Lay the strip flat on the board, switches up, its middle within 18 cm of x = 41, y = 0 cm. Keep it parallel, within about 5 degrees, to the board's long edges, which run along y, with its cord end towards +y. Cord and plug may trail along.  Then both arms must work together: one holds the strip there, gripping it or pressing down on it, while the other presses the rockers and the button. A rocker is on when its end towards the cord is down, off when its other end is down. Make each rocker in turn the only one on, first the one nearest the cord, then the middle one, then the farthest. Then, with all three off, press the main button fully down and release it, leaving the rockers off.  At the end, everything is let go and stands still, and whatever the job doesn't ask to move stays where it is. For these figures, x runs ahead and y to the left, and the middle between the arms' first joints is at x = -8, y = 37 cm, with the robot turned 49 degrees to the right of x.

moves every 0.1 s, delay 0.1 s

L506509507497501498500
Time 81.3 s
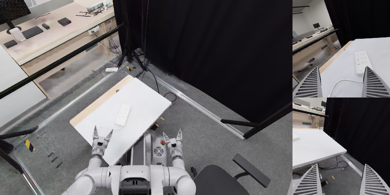C555 R553790371501539592595471511119e530749209 L423783372498534594595529492119e372726230

L513519515493501497500
L516522521492502497500
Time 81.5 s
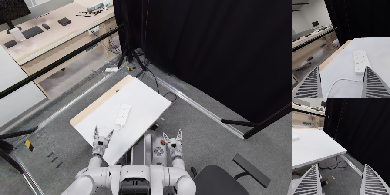C555 R553790371501539592595471511119e530749209 L425789374499539592596525490119e371730234

L517518524493503496500
L515518524494502496500
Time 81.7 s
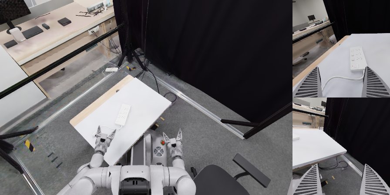C555 R553790371501539592595471511119e530749209 L429793378503545589597520486119e370737240

L515519525493502497500
L515519526493502497500
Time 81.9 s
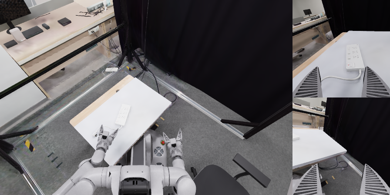C555 R553790371501539592595471511119e530749209 L433799381506551586597516484119e369743247

L513516527494502497500
L513517527494502497500
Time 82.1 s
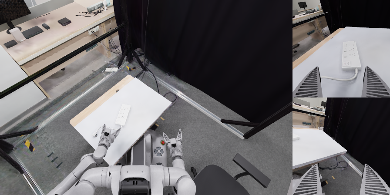C555 R553790371501539592595471511119e530749209 L437804386509555583598512481119e369749256

L512516525494501497500
L509513523495501497500
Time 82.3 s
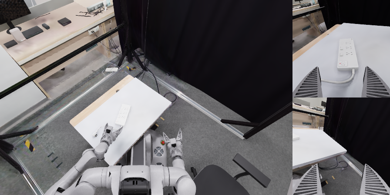C555 R553790371501539592595471511119e530749209 L439808389511559580598509480119e369752261

L507509519496501498500
L506508514497501498500
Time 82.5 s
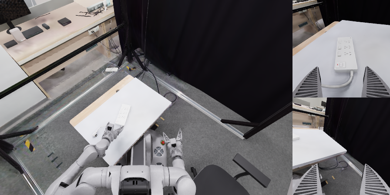C555 R553790371501539592595471511119e530749209 L442811393514562577597506478119e370755268

L505507512497500499500
L505508508497500499500
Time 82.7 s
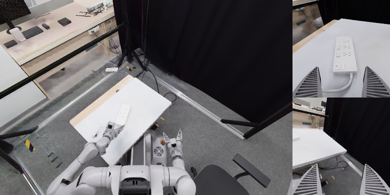C555 R553790371501539592595471511119e530749209 L442813395514563576597504478119e370756271

L503504509498500499500
L503504506
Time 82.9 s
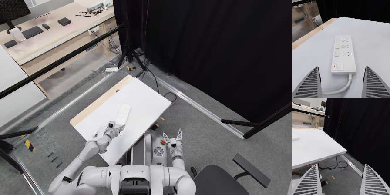C555 R553790371501539592595471511119e530749209 L444814397515565574597503478119e371758274

L501502504e505508501
L501503502499500499500e505508500
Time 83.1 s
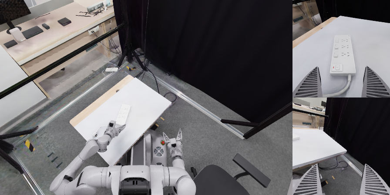C555 R553790371501539592595471511119e530749209 L444815397515565574597503478119e372759275

L502504503
L502504504499500499500
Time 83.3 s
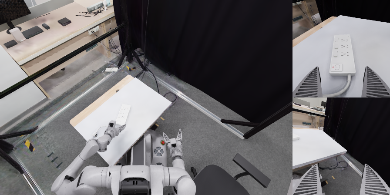C555 R553790371501539592595471511119e530749209 L444815398516566574597502478119e372760276

L502504503498501499500
L502503502
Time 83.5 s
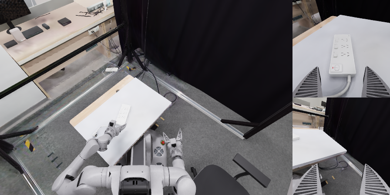C555 R553790371501539592595471511119e530749209 L445816398516566573597501478119e373761276

L501501501
L501501500e504505500
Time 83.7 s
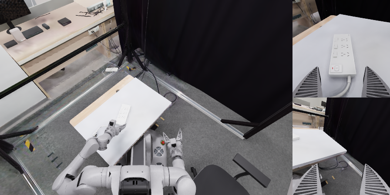C555 R553790371501539592595471511119e530749209 L445816399517566573597501477119e373761277

L501502499e503505499
hold
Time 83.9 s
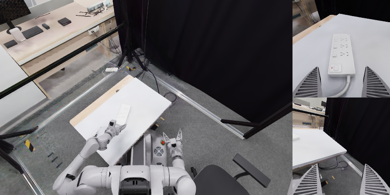C555 R553790371501539592595471511119e530749209 L445816399517567572597500477119e373761277

hold
hold
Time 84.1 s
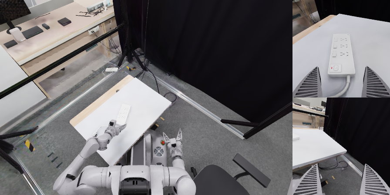C555 R553790371501539592595471511119e530750210 L445817399517567572597500477119e373762277

R491501508499497500490 L501512506
R483502516497494501490 L502523512
R475499524497491501476 L502521512
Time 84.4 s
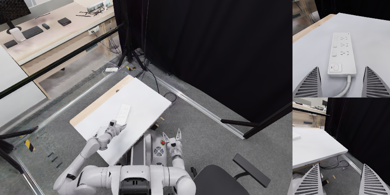C555 R550792373498542591595472516108e532755212 L446822400517567572597501477119e374762278

R473498528497490501481 L501514510
R476497525498491500493 L502509507
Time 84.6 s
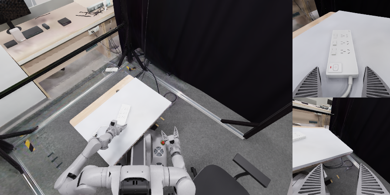C555 R545793377491545589594473523087e537763218 L446825402517567572597501477119e374763279

R477496525499492500483 L501504504501499500460
R474500526498491501482 L501500502501499500460
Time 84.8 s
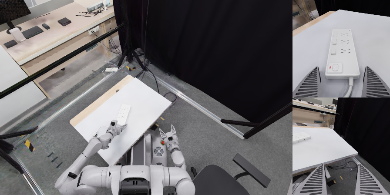C555 R541793380487546588593474527083e540770224 L446826403517567572597501477109e375763280

R477501524498491500492 L501499501500500500479
R478500525498491500483 L500500500500500500484
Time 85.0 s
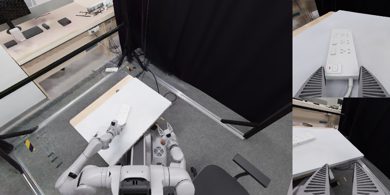C555 R535794386480548585590475535068e546778235 L446826403516567573597501477094e375764280

R475502526497491500482 L500500500500500500484
R478501524497492500492 L500500500500500500484
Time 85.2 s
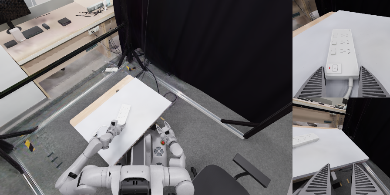C555 R531795389476550583589476540054e549782242 L446826403516567573597501477094e375764280

R479501525498492500482e509517549
R475504526497490501482e506514551
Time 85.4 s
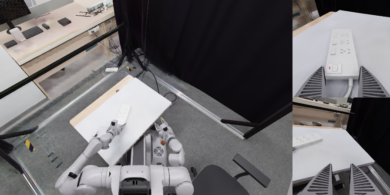C555 R526796393471552580586478546044e552786252 L446826403516567573597501477094e375764280

R479503524497492501492
R480503524498492500483 L500496500
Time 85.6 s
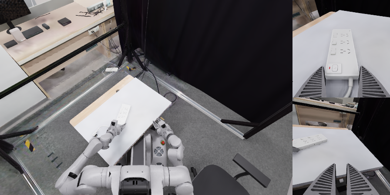C555 R520797399464554576582480553029e554789263 L446826403516567573597501477094e375764280

R476505525497491500482 L500493500
R478504523497492500492 L501492500
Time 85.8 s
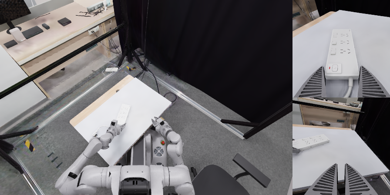C555 R515799403459556572579482559010e555790271 L445826403516567572597501477094e375764280

R480504524497492501490 L502493501500503500490
R476507524496491501490e498499541 L502494501500505499490
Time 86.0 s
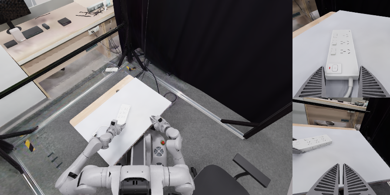C555 R512800406456557569577483562005e556790278 L446825403517567572597501477094e375763280

R478505522498492500500e497498536 L501496500500505500490
R478503524498492501500 L500498499500508500490
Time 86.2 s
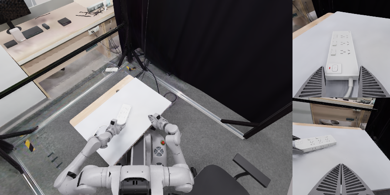C555 R507802410452559565573486567000e556790285 L446823403520567572596501473094e373761280

R475506524497490501500 L500497500500512500490
R480505523497491500500 L497498501500511501490
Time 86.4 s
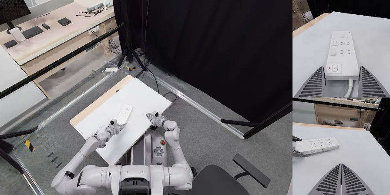C555 R503804414448560560569488572000e556789292 L447823403525567570594500466094e371758281

R479505523497492500500 L498500500500511501490
R476507525497491501500 L499501501501512500490
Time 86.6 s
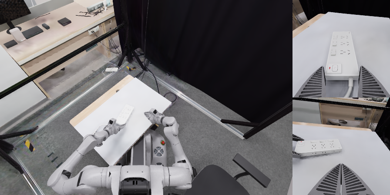C555 R498806418444562555564490576000e556788299 L447823403530567568591500459094e368753281

R479505522498492501500 L498502502501510500490
R479505521498492501500 L498503501500509501490
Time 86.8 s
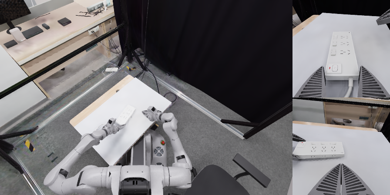C555 R494808423441563550559492580000e555786305 L447823403536567565587500451094e366748282

R478506519497492501500e502486532 L500502501500510501490
R481504519498493501500e504485530 L500501501500509500490
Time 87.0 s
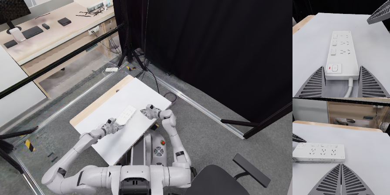C555 R487811426436564543553496585000e555783313 L447824403541567562583500444094e364744284

R492502519499495500500 L499500502500507500490
R493502514499496500500 L499500502501505500490
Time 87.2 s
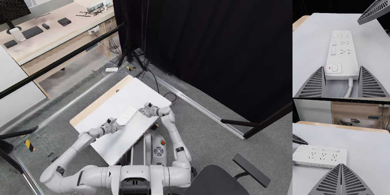C555 R486812429435564541551496586000e555781316 L447824403544567560580500441094e364742285

R491502510499496500500 L500499502501505500490
R490501507499497501500 L501500501500504500490
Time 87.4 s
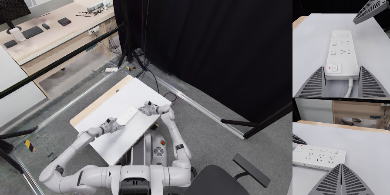C555 R484813432434565538548497588000e554779320 L447825403547567558578500437094e363741286

R492500506499497501500 L500499502500503500490
R492500504e506493510 L500499502
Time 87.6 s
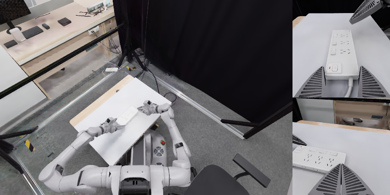C555 R483814433433565537547498588000e554778322 L447825403548567557576500435094e363740286

R495499503e508494506 L500499502e501504498
R502500506 L500500500
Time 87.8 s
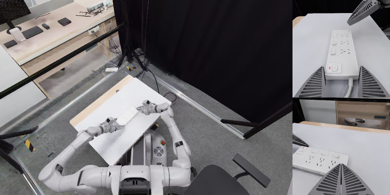C555 R481814433432564536546499589000e555777324 L447825403548567557576501435094e363740286

R499501504500499500500 L499502499
R496501504 L498505497
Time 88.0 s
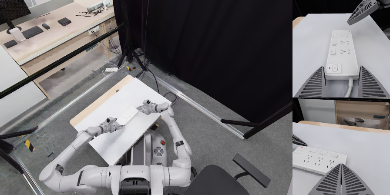C555 R482814434433565536546499589000e555776324 L447825403548567557576501435094e363741286

R494500503500498500500 L498505497
R494499501e503495507 L499504498
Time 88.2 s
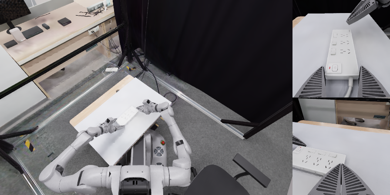C555 R481815435432565535545499589000e555776325 L446826403548567557576500435094e363741286

R497498501e505496505 L499502499
R503499503
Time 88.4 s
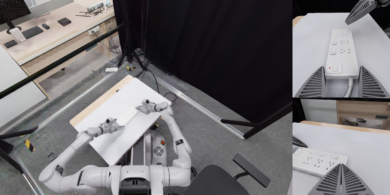C555 R480814435432565534544499590000e556775326 L446826402548567557576500435094e363741285

R501499502
hold
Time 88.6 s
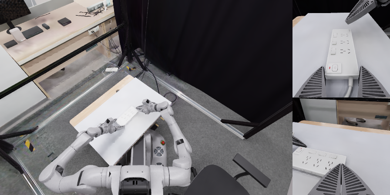C555 R480814435432565534544499590000e556775326 L446826402548567557576500435094e363741285

hold
hold
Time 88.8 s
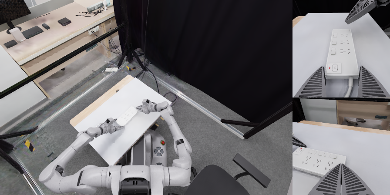C555 R480814435432565534544499590000e556775326 L446826402548567557576500435094e363741285

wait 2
R485502502
R471504504
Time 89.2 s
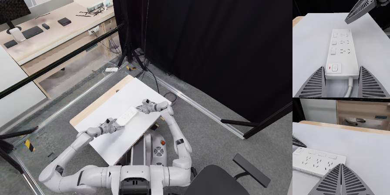C555 R478815435432565534544499590000e555775327 L446826402548567557576500435094e363741285

R471502503
R474503504
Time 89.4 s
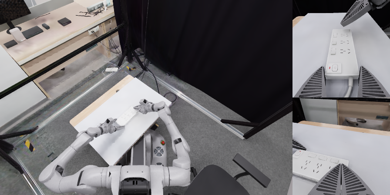C555 R472815436432564534544499590000e551775328 L446826402548567557576500435094e363741285

R473507505499500500500
R478506503
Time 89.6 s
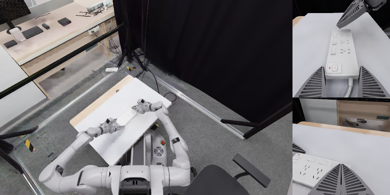C555 R467817436432565534544500590000e548774329 L446826402548567557576500435094e363741285

R487502503
R500511499
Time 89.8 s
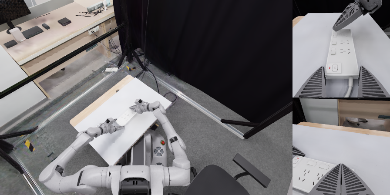C555 R465818437432565533544500590000e546774329 L446826402548567557576500435094e363741285

R510519495
R510517495
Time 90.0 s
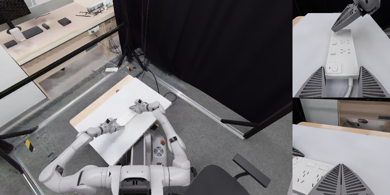C555 R464819437431564534543499590000e546774329 L446826402548567557576500435094e363741285

R507510497
R504499498
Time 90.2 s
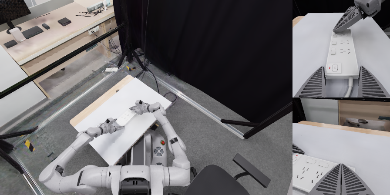C555 R465820436431564534543499590000e547775328 L446826402548567557576500435094e363741285

R504489498
R492489489
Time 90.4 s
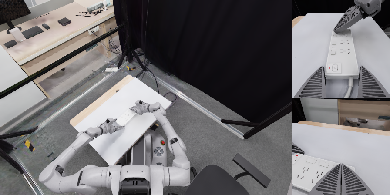C555 R466820436431564534544500590000e547775328 L446826402548567557576500435094e363741285

R479491481
R479499480
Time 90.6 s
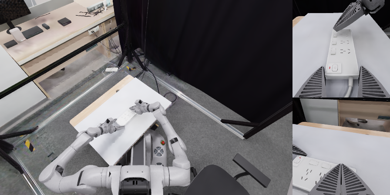C555 R464817434432565534544499590000e547775327 L446826402548567557576500435094e363741285

R479502478
R476503476
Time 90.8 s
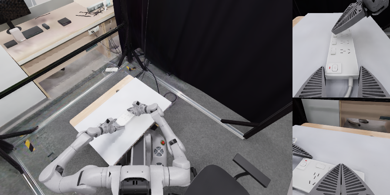C555 R459816430432565534544499590000e545777325 L446826402548567557576500435094e363741285

R472503473
R474504475
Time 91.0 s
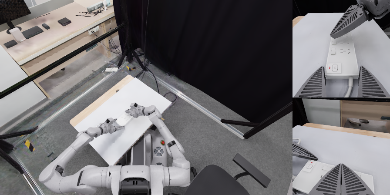C555 R454816425432565534544499590000e543778322 L446826402548567557576500435094e363741285

R477504477
R484504483
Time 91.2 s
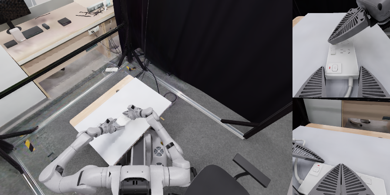C555 R450817421432565534544499590000e541780320 L446826402548567557576500435094e363741285

R490503489
R501510493
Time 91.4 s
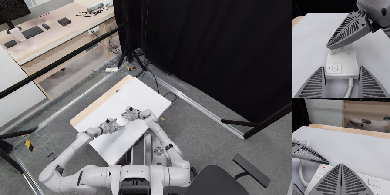C555 R447817418431565534543499590000e540781318 L446826402548567557576500435094e363741285

R507515494
R510516495
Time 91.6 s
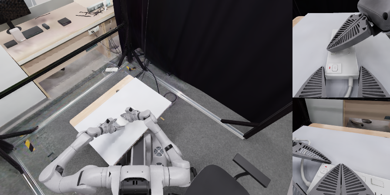C555 R446819417431565533543499590000e540781317 L446826402548567557576500435094e363741285

R508511497
R507510498
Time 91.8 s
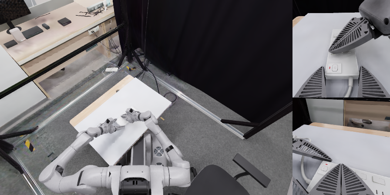C555 R447820416430564534543499590000e541782315 L446826402548567557576500435094e363741285

R507509499
R509499498
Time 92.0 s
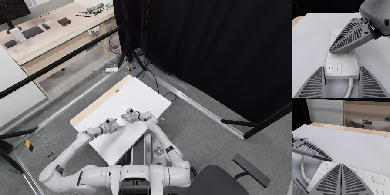C555 R447820416430563534543499590000e541783315 L446826402548567557576500435094e363741285

R511489497
R508490498
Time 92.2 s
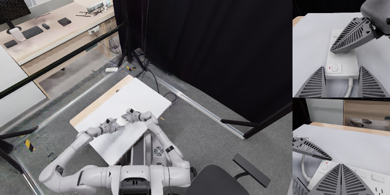C555 R448820415431564533543499590000e542782315 L446826402548567557576500435094e363741285

R504494502
R503499502
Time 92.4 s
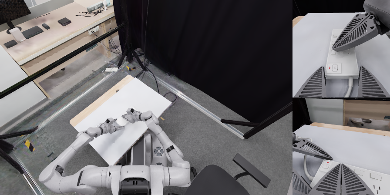C555 R449818415431565533543500590000e542782315 L446826402548567557576500435094e363741285

R502499501
R502499501
R502499501
hold
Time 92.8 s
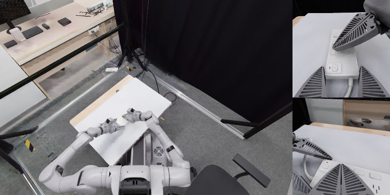C555 R450818415432565533544500590000e542782316 L446826402548567557576500435094e363741285

hold
hold
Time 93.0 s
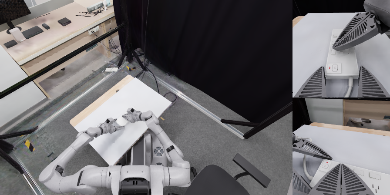C555 R450818415432565533544500590000e542782316 L446826402548567557576500435094e363741285

R498501511
R496501522
R502508514
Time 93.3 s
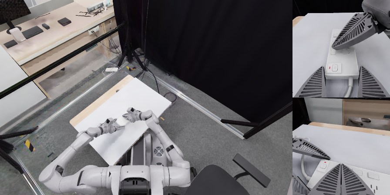C555 R450819419432565534544500590000e542781318 L446826402548567557576500435094e363741285

R508516499
R507516494
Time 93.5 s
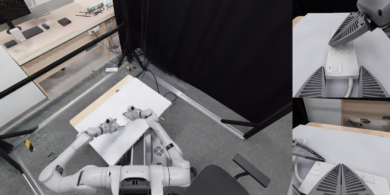C555 R451819421432565534544499590000e541781318 L446826402548567557576500435094e363741285

R503511494
R501498496
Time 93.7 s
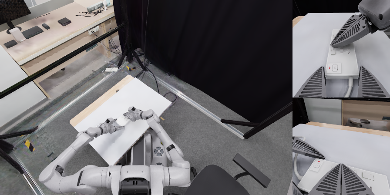C555 R451820421431564535544498590000e542781317 L446826402548567557576500435094e363741285

R500488496
R502490509
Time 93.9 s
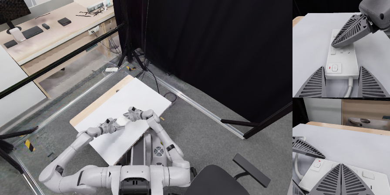C555 R452819420432565534544500590000e543781318 L446826402548567557576500435094e363741285

R503496521
R502500516
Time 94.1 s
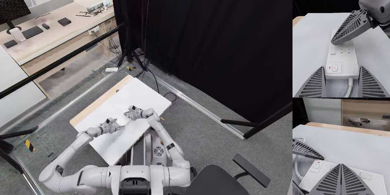C555 R453819424432565534544499590000e542779321 L446826402548567557576500435094e363741285

R503505504
R505511496
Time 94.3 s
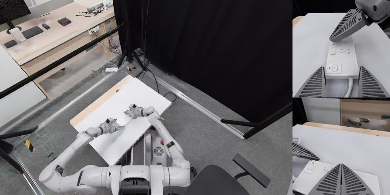C555 R454818425432565534544499590000e542779322 L446826402548567557576500435094e363741285

R507516493
R505513494
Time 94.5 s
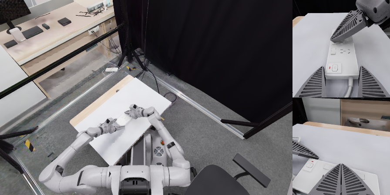C555 R455820425432564534544499590000e543779321 L446826402548567557576500435094e363741285

R503511495
R503510496
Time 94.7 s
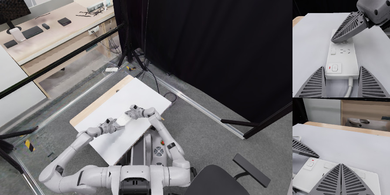C555 R455820425431564534543498590000e544780320 L446826402548567557576500435094e363741285

R502499496
R501489497
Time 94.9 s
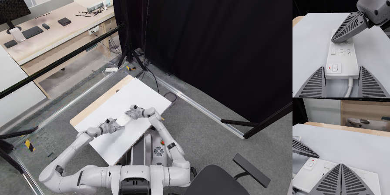C555 R455820425431564534543499590000e544780320 L446826402548567557576500435094e363741285

R500491498
R499495500
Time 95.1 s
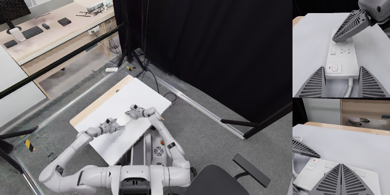C555 R456818424432565534544500590000e544780321 L446826402548567557576500435094e363741285

hold
hold
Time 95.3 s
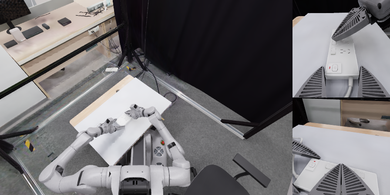C555 R455818424432565534544500590000e544779321 L446826402548567557576500435094e363741285

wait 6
R501501509
R503502519
R506509512
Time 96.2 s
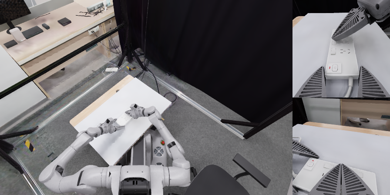C555 R457819427432565534544500590000e544778323 L446826402548567557576500435094e363741285

R510516500
R509514497
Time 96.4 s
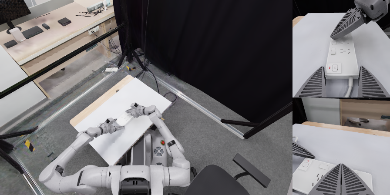C555 R457820428432565534543499590000e544778323 L446826402548567557576500435094e363741285

R506511497
R503499498
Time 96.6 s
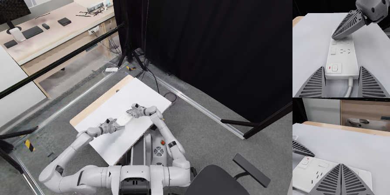C555 R458820428431564534543498590000e545779322 L446826402548567557576500435094e363741285

R503489498
R505491511
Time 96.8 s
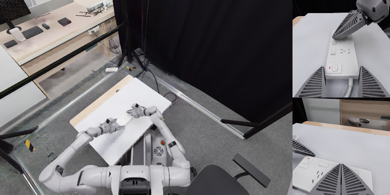C555 R458819427432565533544500590000e545778323 L446826402548567557576500435094e363741285

R506496524
R503499518
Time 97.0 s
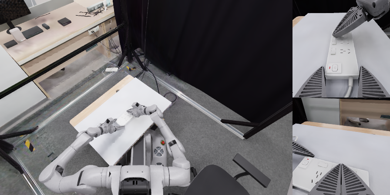C555 R460819430432565533544500590000e545777325 L446826402548567557576500435094e363741285

R503504505
R505510497
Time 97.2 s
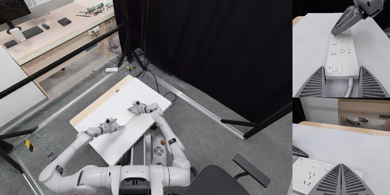C555 R460819433432565534544499590000e545776326 L446826402548567557576500435094e363741285

R509515496
R507512497
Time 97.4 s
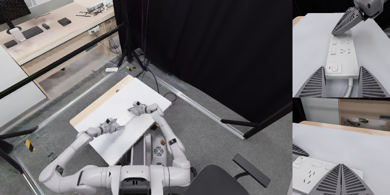C555 R461820432431564534543499590000e545776326 L446826402548567557576500435094e363741285

R506510498
R506509498
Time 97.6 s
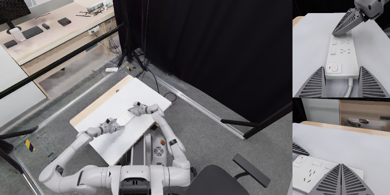C555 R461820432431564534543499590000e546777325 L446826402548567557576500435094e363741285

R505499499
R504489499
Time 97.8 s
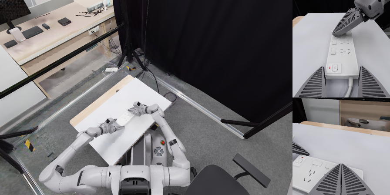C555 R462820432431564534543499590000e546777325 L446826402548567557576500435094e363741285

R503490500
R501494503
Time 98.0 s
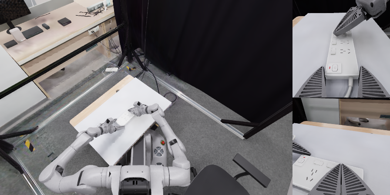C555 R462818431431565533543500590000e546776326 L446826402548567557576500435094e363741285

R502500502
R502500502
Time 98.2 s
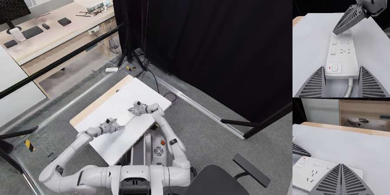C555 R462818432431565533543500590000e546776326 L446826402548567557576500435094e363741285

R502501502
R502501502
R502500501
hold
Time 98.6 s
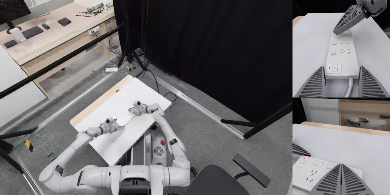C555 R462818432432565533544500590000e546776326 L446826402548567557576500435094e363741285

hold
hold
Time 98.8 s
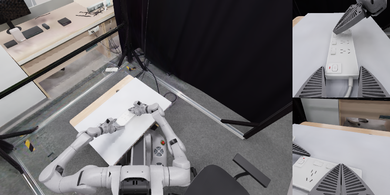C555 R462818432432565534544500590000e546776326 L446826402548567557576500435094e363741285

R501501510
R503501520501499500500
R506508513
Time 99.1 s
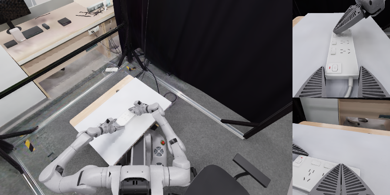C555 R464819436432565534544499590000e546775328 L446826402548567557576500435094e363741285

R509516499
R507515494
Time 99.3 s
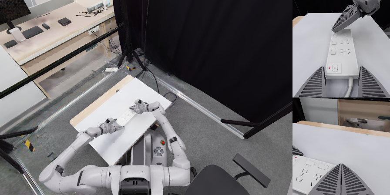C555 R465820437431564534543498590000e546774328 L446826402548567557576500435094e363741285

R504511495
R502499496
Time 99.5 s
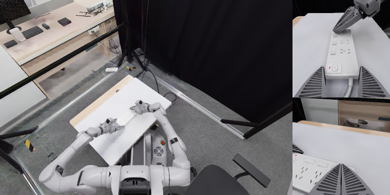C555 R465820437431563534543497590000e547775327 L446826402548567557576500435094e363741285

R501489496
R490489487
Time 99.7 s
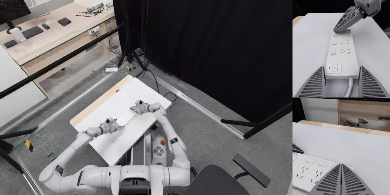C555 R466819436431565533543499590000e547775327 L446826402548567557576500435094e363741285

R479492479
R479500477
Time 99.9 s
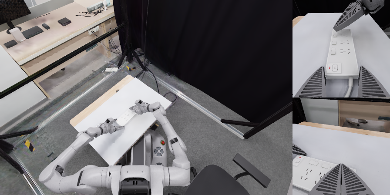C555 R464817434431564534543498590000e547775327 L446826402548567557576500435094e363741285

R478502475
R476501473
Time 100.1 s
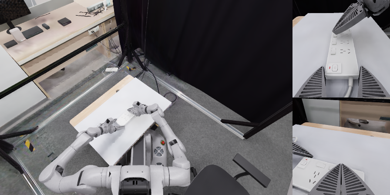C555 R460816430431564534543498590000e546777324 L446826402548567557576500435094e363741285

R472501469
R473502470
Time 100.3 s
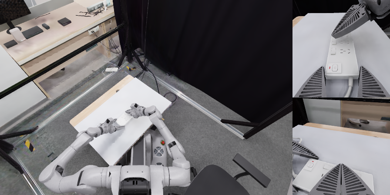C555 R455816424432564534543498590000e544779321 L446826402548567557576500435094e363741285

R472503470
R472503470
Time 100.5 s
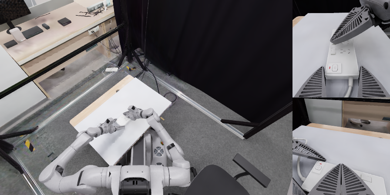C555 R450816419432564534543498590000e542781318 L446826402548567557576500435094e363741285

R474503471
R477503473
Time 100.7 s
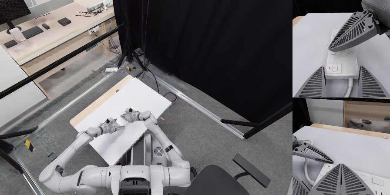C555 R445816414432565534543498590000e540782315 L446826402548567557576500435094e363741285

R484503481
R489503488
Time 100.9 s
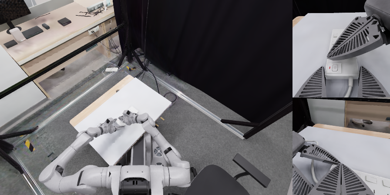C555 R442817409431564534543498590000e539783313 L446826402548567557576500435094e363741285

R497508493e494504490
R501513494e497505488
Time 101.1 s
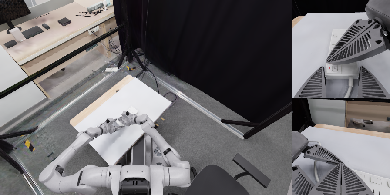C555 R441818408432565534543498590000e537784310 L446826402548567557576500435094e363741285

R503514492
R506514493
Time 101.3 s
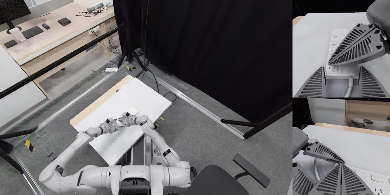C555 R441820407431564534543498590000e537785308 L446826402548567557576500435094e363741285

R506511495
R504509496
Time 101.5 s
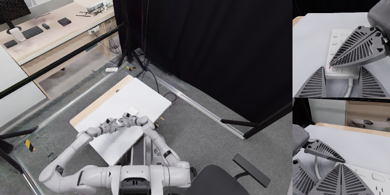C555 R441820406430563534542497591000e538785307 L446826402548567557576500435094e363741285

R504509496
R504509496
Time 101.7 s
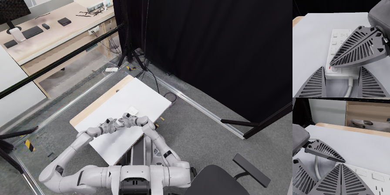C555 R441820406430563534542497591000e538786307 L446826402548567557576500435094e363741285

R504509496
R503498497
R502487497
R501488499
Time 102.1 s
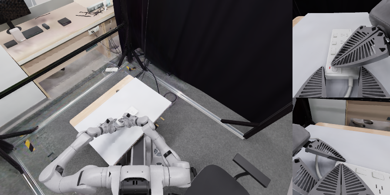C555 R442819406431564534543499590000e538785308 L446826402548567557576500435094e363741285

R498493500
R498499499
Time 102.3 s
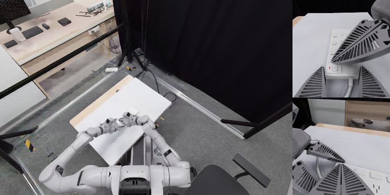C555 R443817406431564534543499590000e538785309 L446826402548567557576500435094e363741285

R498500498
hold
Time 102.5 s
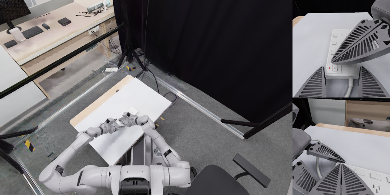C555 R442817406431565534543499590000e538785309 L446826402548567557576500435094e363741285

hold
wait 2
R504493501 L500500500500501500527
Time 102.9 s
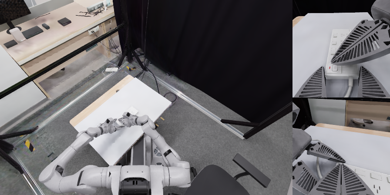C555 R442817406431565534543499590000e538785309 L446826402548567557576500435094e363741285

R509487502 L500500500500501500527
R517479505500501500514 L500499500500500500520
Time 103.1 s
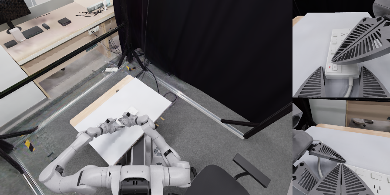C555 R443816405431565533543499590000e539785310 L446827402548567556576500435108e363741285

R521475507500501500508 L501496501
R521473507500500500540 L498485496
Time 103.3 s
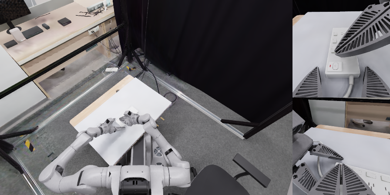C555 R447810406431565533543499590008e541784313 L446827402548567557576501435119e363740285

R522473507500500500540 L495475491
R522472507501501500540 L491468483
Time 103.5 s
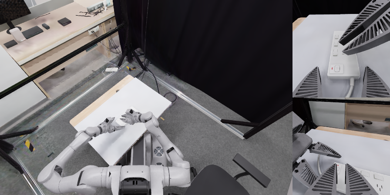C555 R451805407431565533543500590041e544782316 L444820402548566558576501435119e362737283

R521472507501501500540 L489464478e496488473
R518477505500500500540 L493473476e498497474
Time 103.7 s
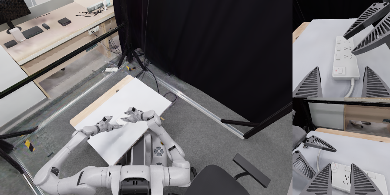C555 R455799408431565534543499590070e546781318 L441810400548566558576503435119e361734278

R516481505500500500540 L495480479
R509489504500500500536 L499489488
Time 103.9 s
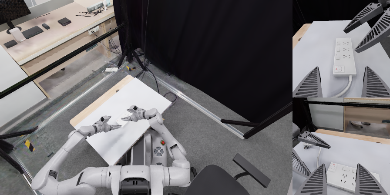C555 R457796409431565533543499590092e548780320 L439806397548566558576502435119e361733275

R504496503500500500521 L502500493
R501499501500500500508 L503501496
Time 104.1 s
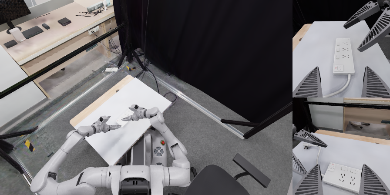C555 R458795409431565534543499590115e549779322 L439805396548567557576501435119e361733273

L503500497
L503500498
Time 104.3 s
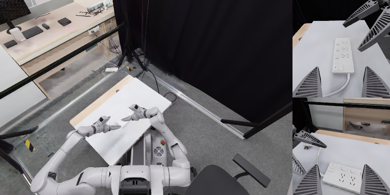C555 R458794409431565534543499590119e549779322 L439805395548567557576501435119e361733273

L502499499
L502499499
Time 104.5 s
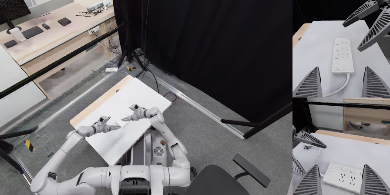C555 R458794409431565533543499590119e549779322 L439805395548567557576501435119e361733273

hold
hold
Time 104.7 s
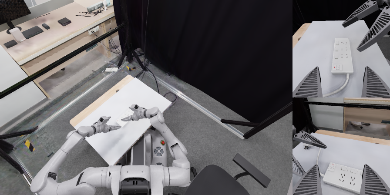C555 R458794409431565533543499590119e549779322 L440805395548567556576501435119e361733273

hold
hold
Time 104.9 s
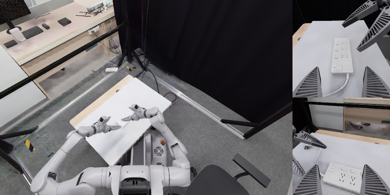C555 R458794409431565533543499590119e549779322 L440805395548567556576500435119e361733273

hold
hold
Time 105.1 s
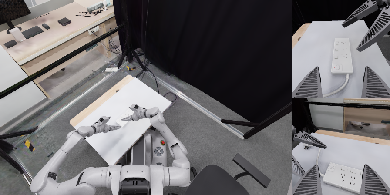C555 R458794409431565533543499590119e549779322 L440805395548567556576500435119e361733273

hold
hold
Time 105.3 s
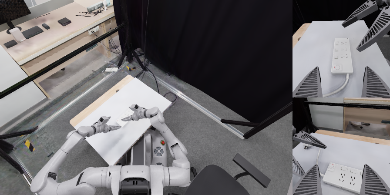C555 R459794409431565533543499590119e549779322 L440805395548567556576500435119e361733273

hold
hold
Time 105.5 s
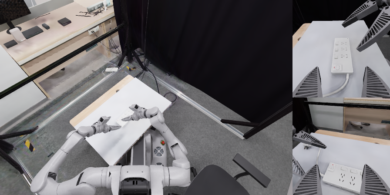C555 R459794409431565533543499590119e549779322 L440805395548567556576500435119e361733273

hold
hold
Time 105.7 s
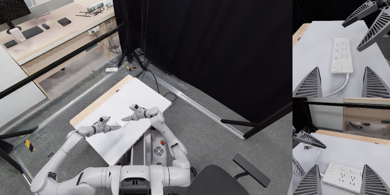C555 R459794409431565533543499590119e549779322 L440805395548567556576500435119e361733273

hold
hold
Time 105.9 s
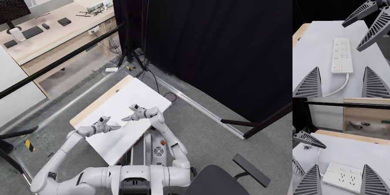C555 R459794409431565534543499590119e549779322 L440805395548567556576500435119e361733273

done
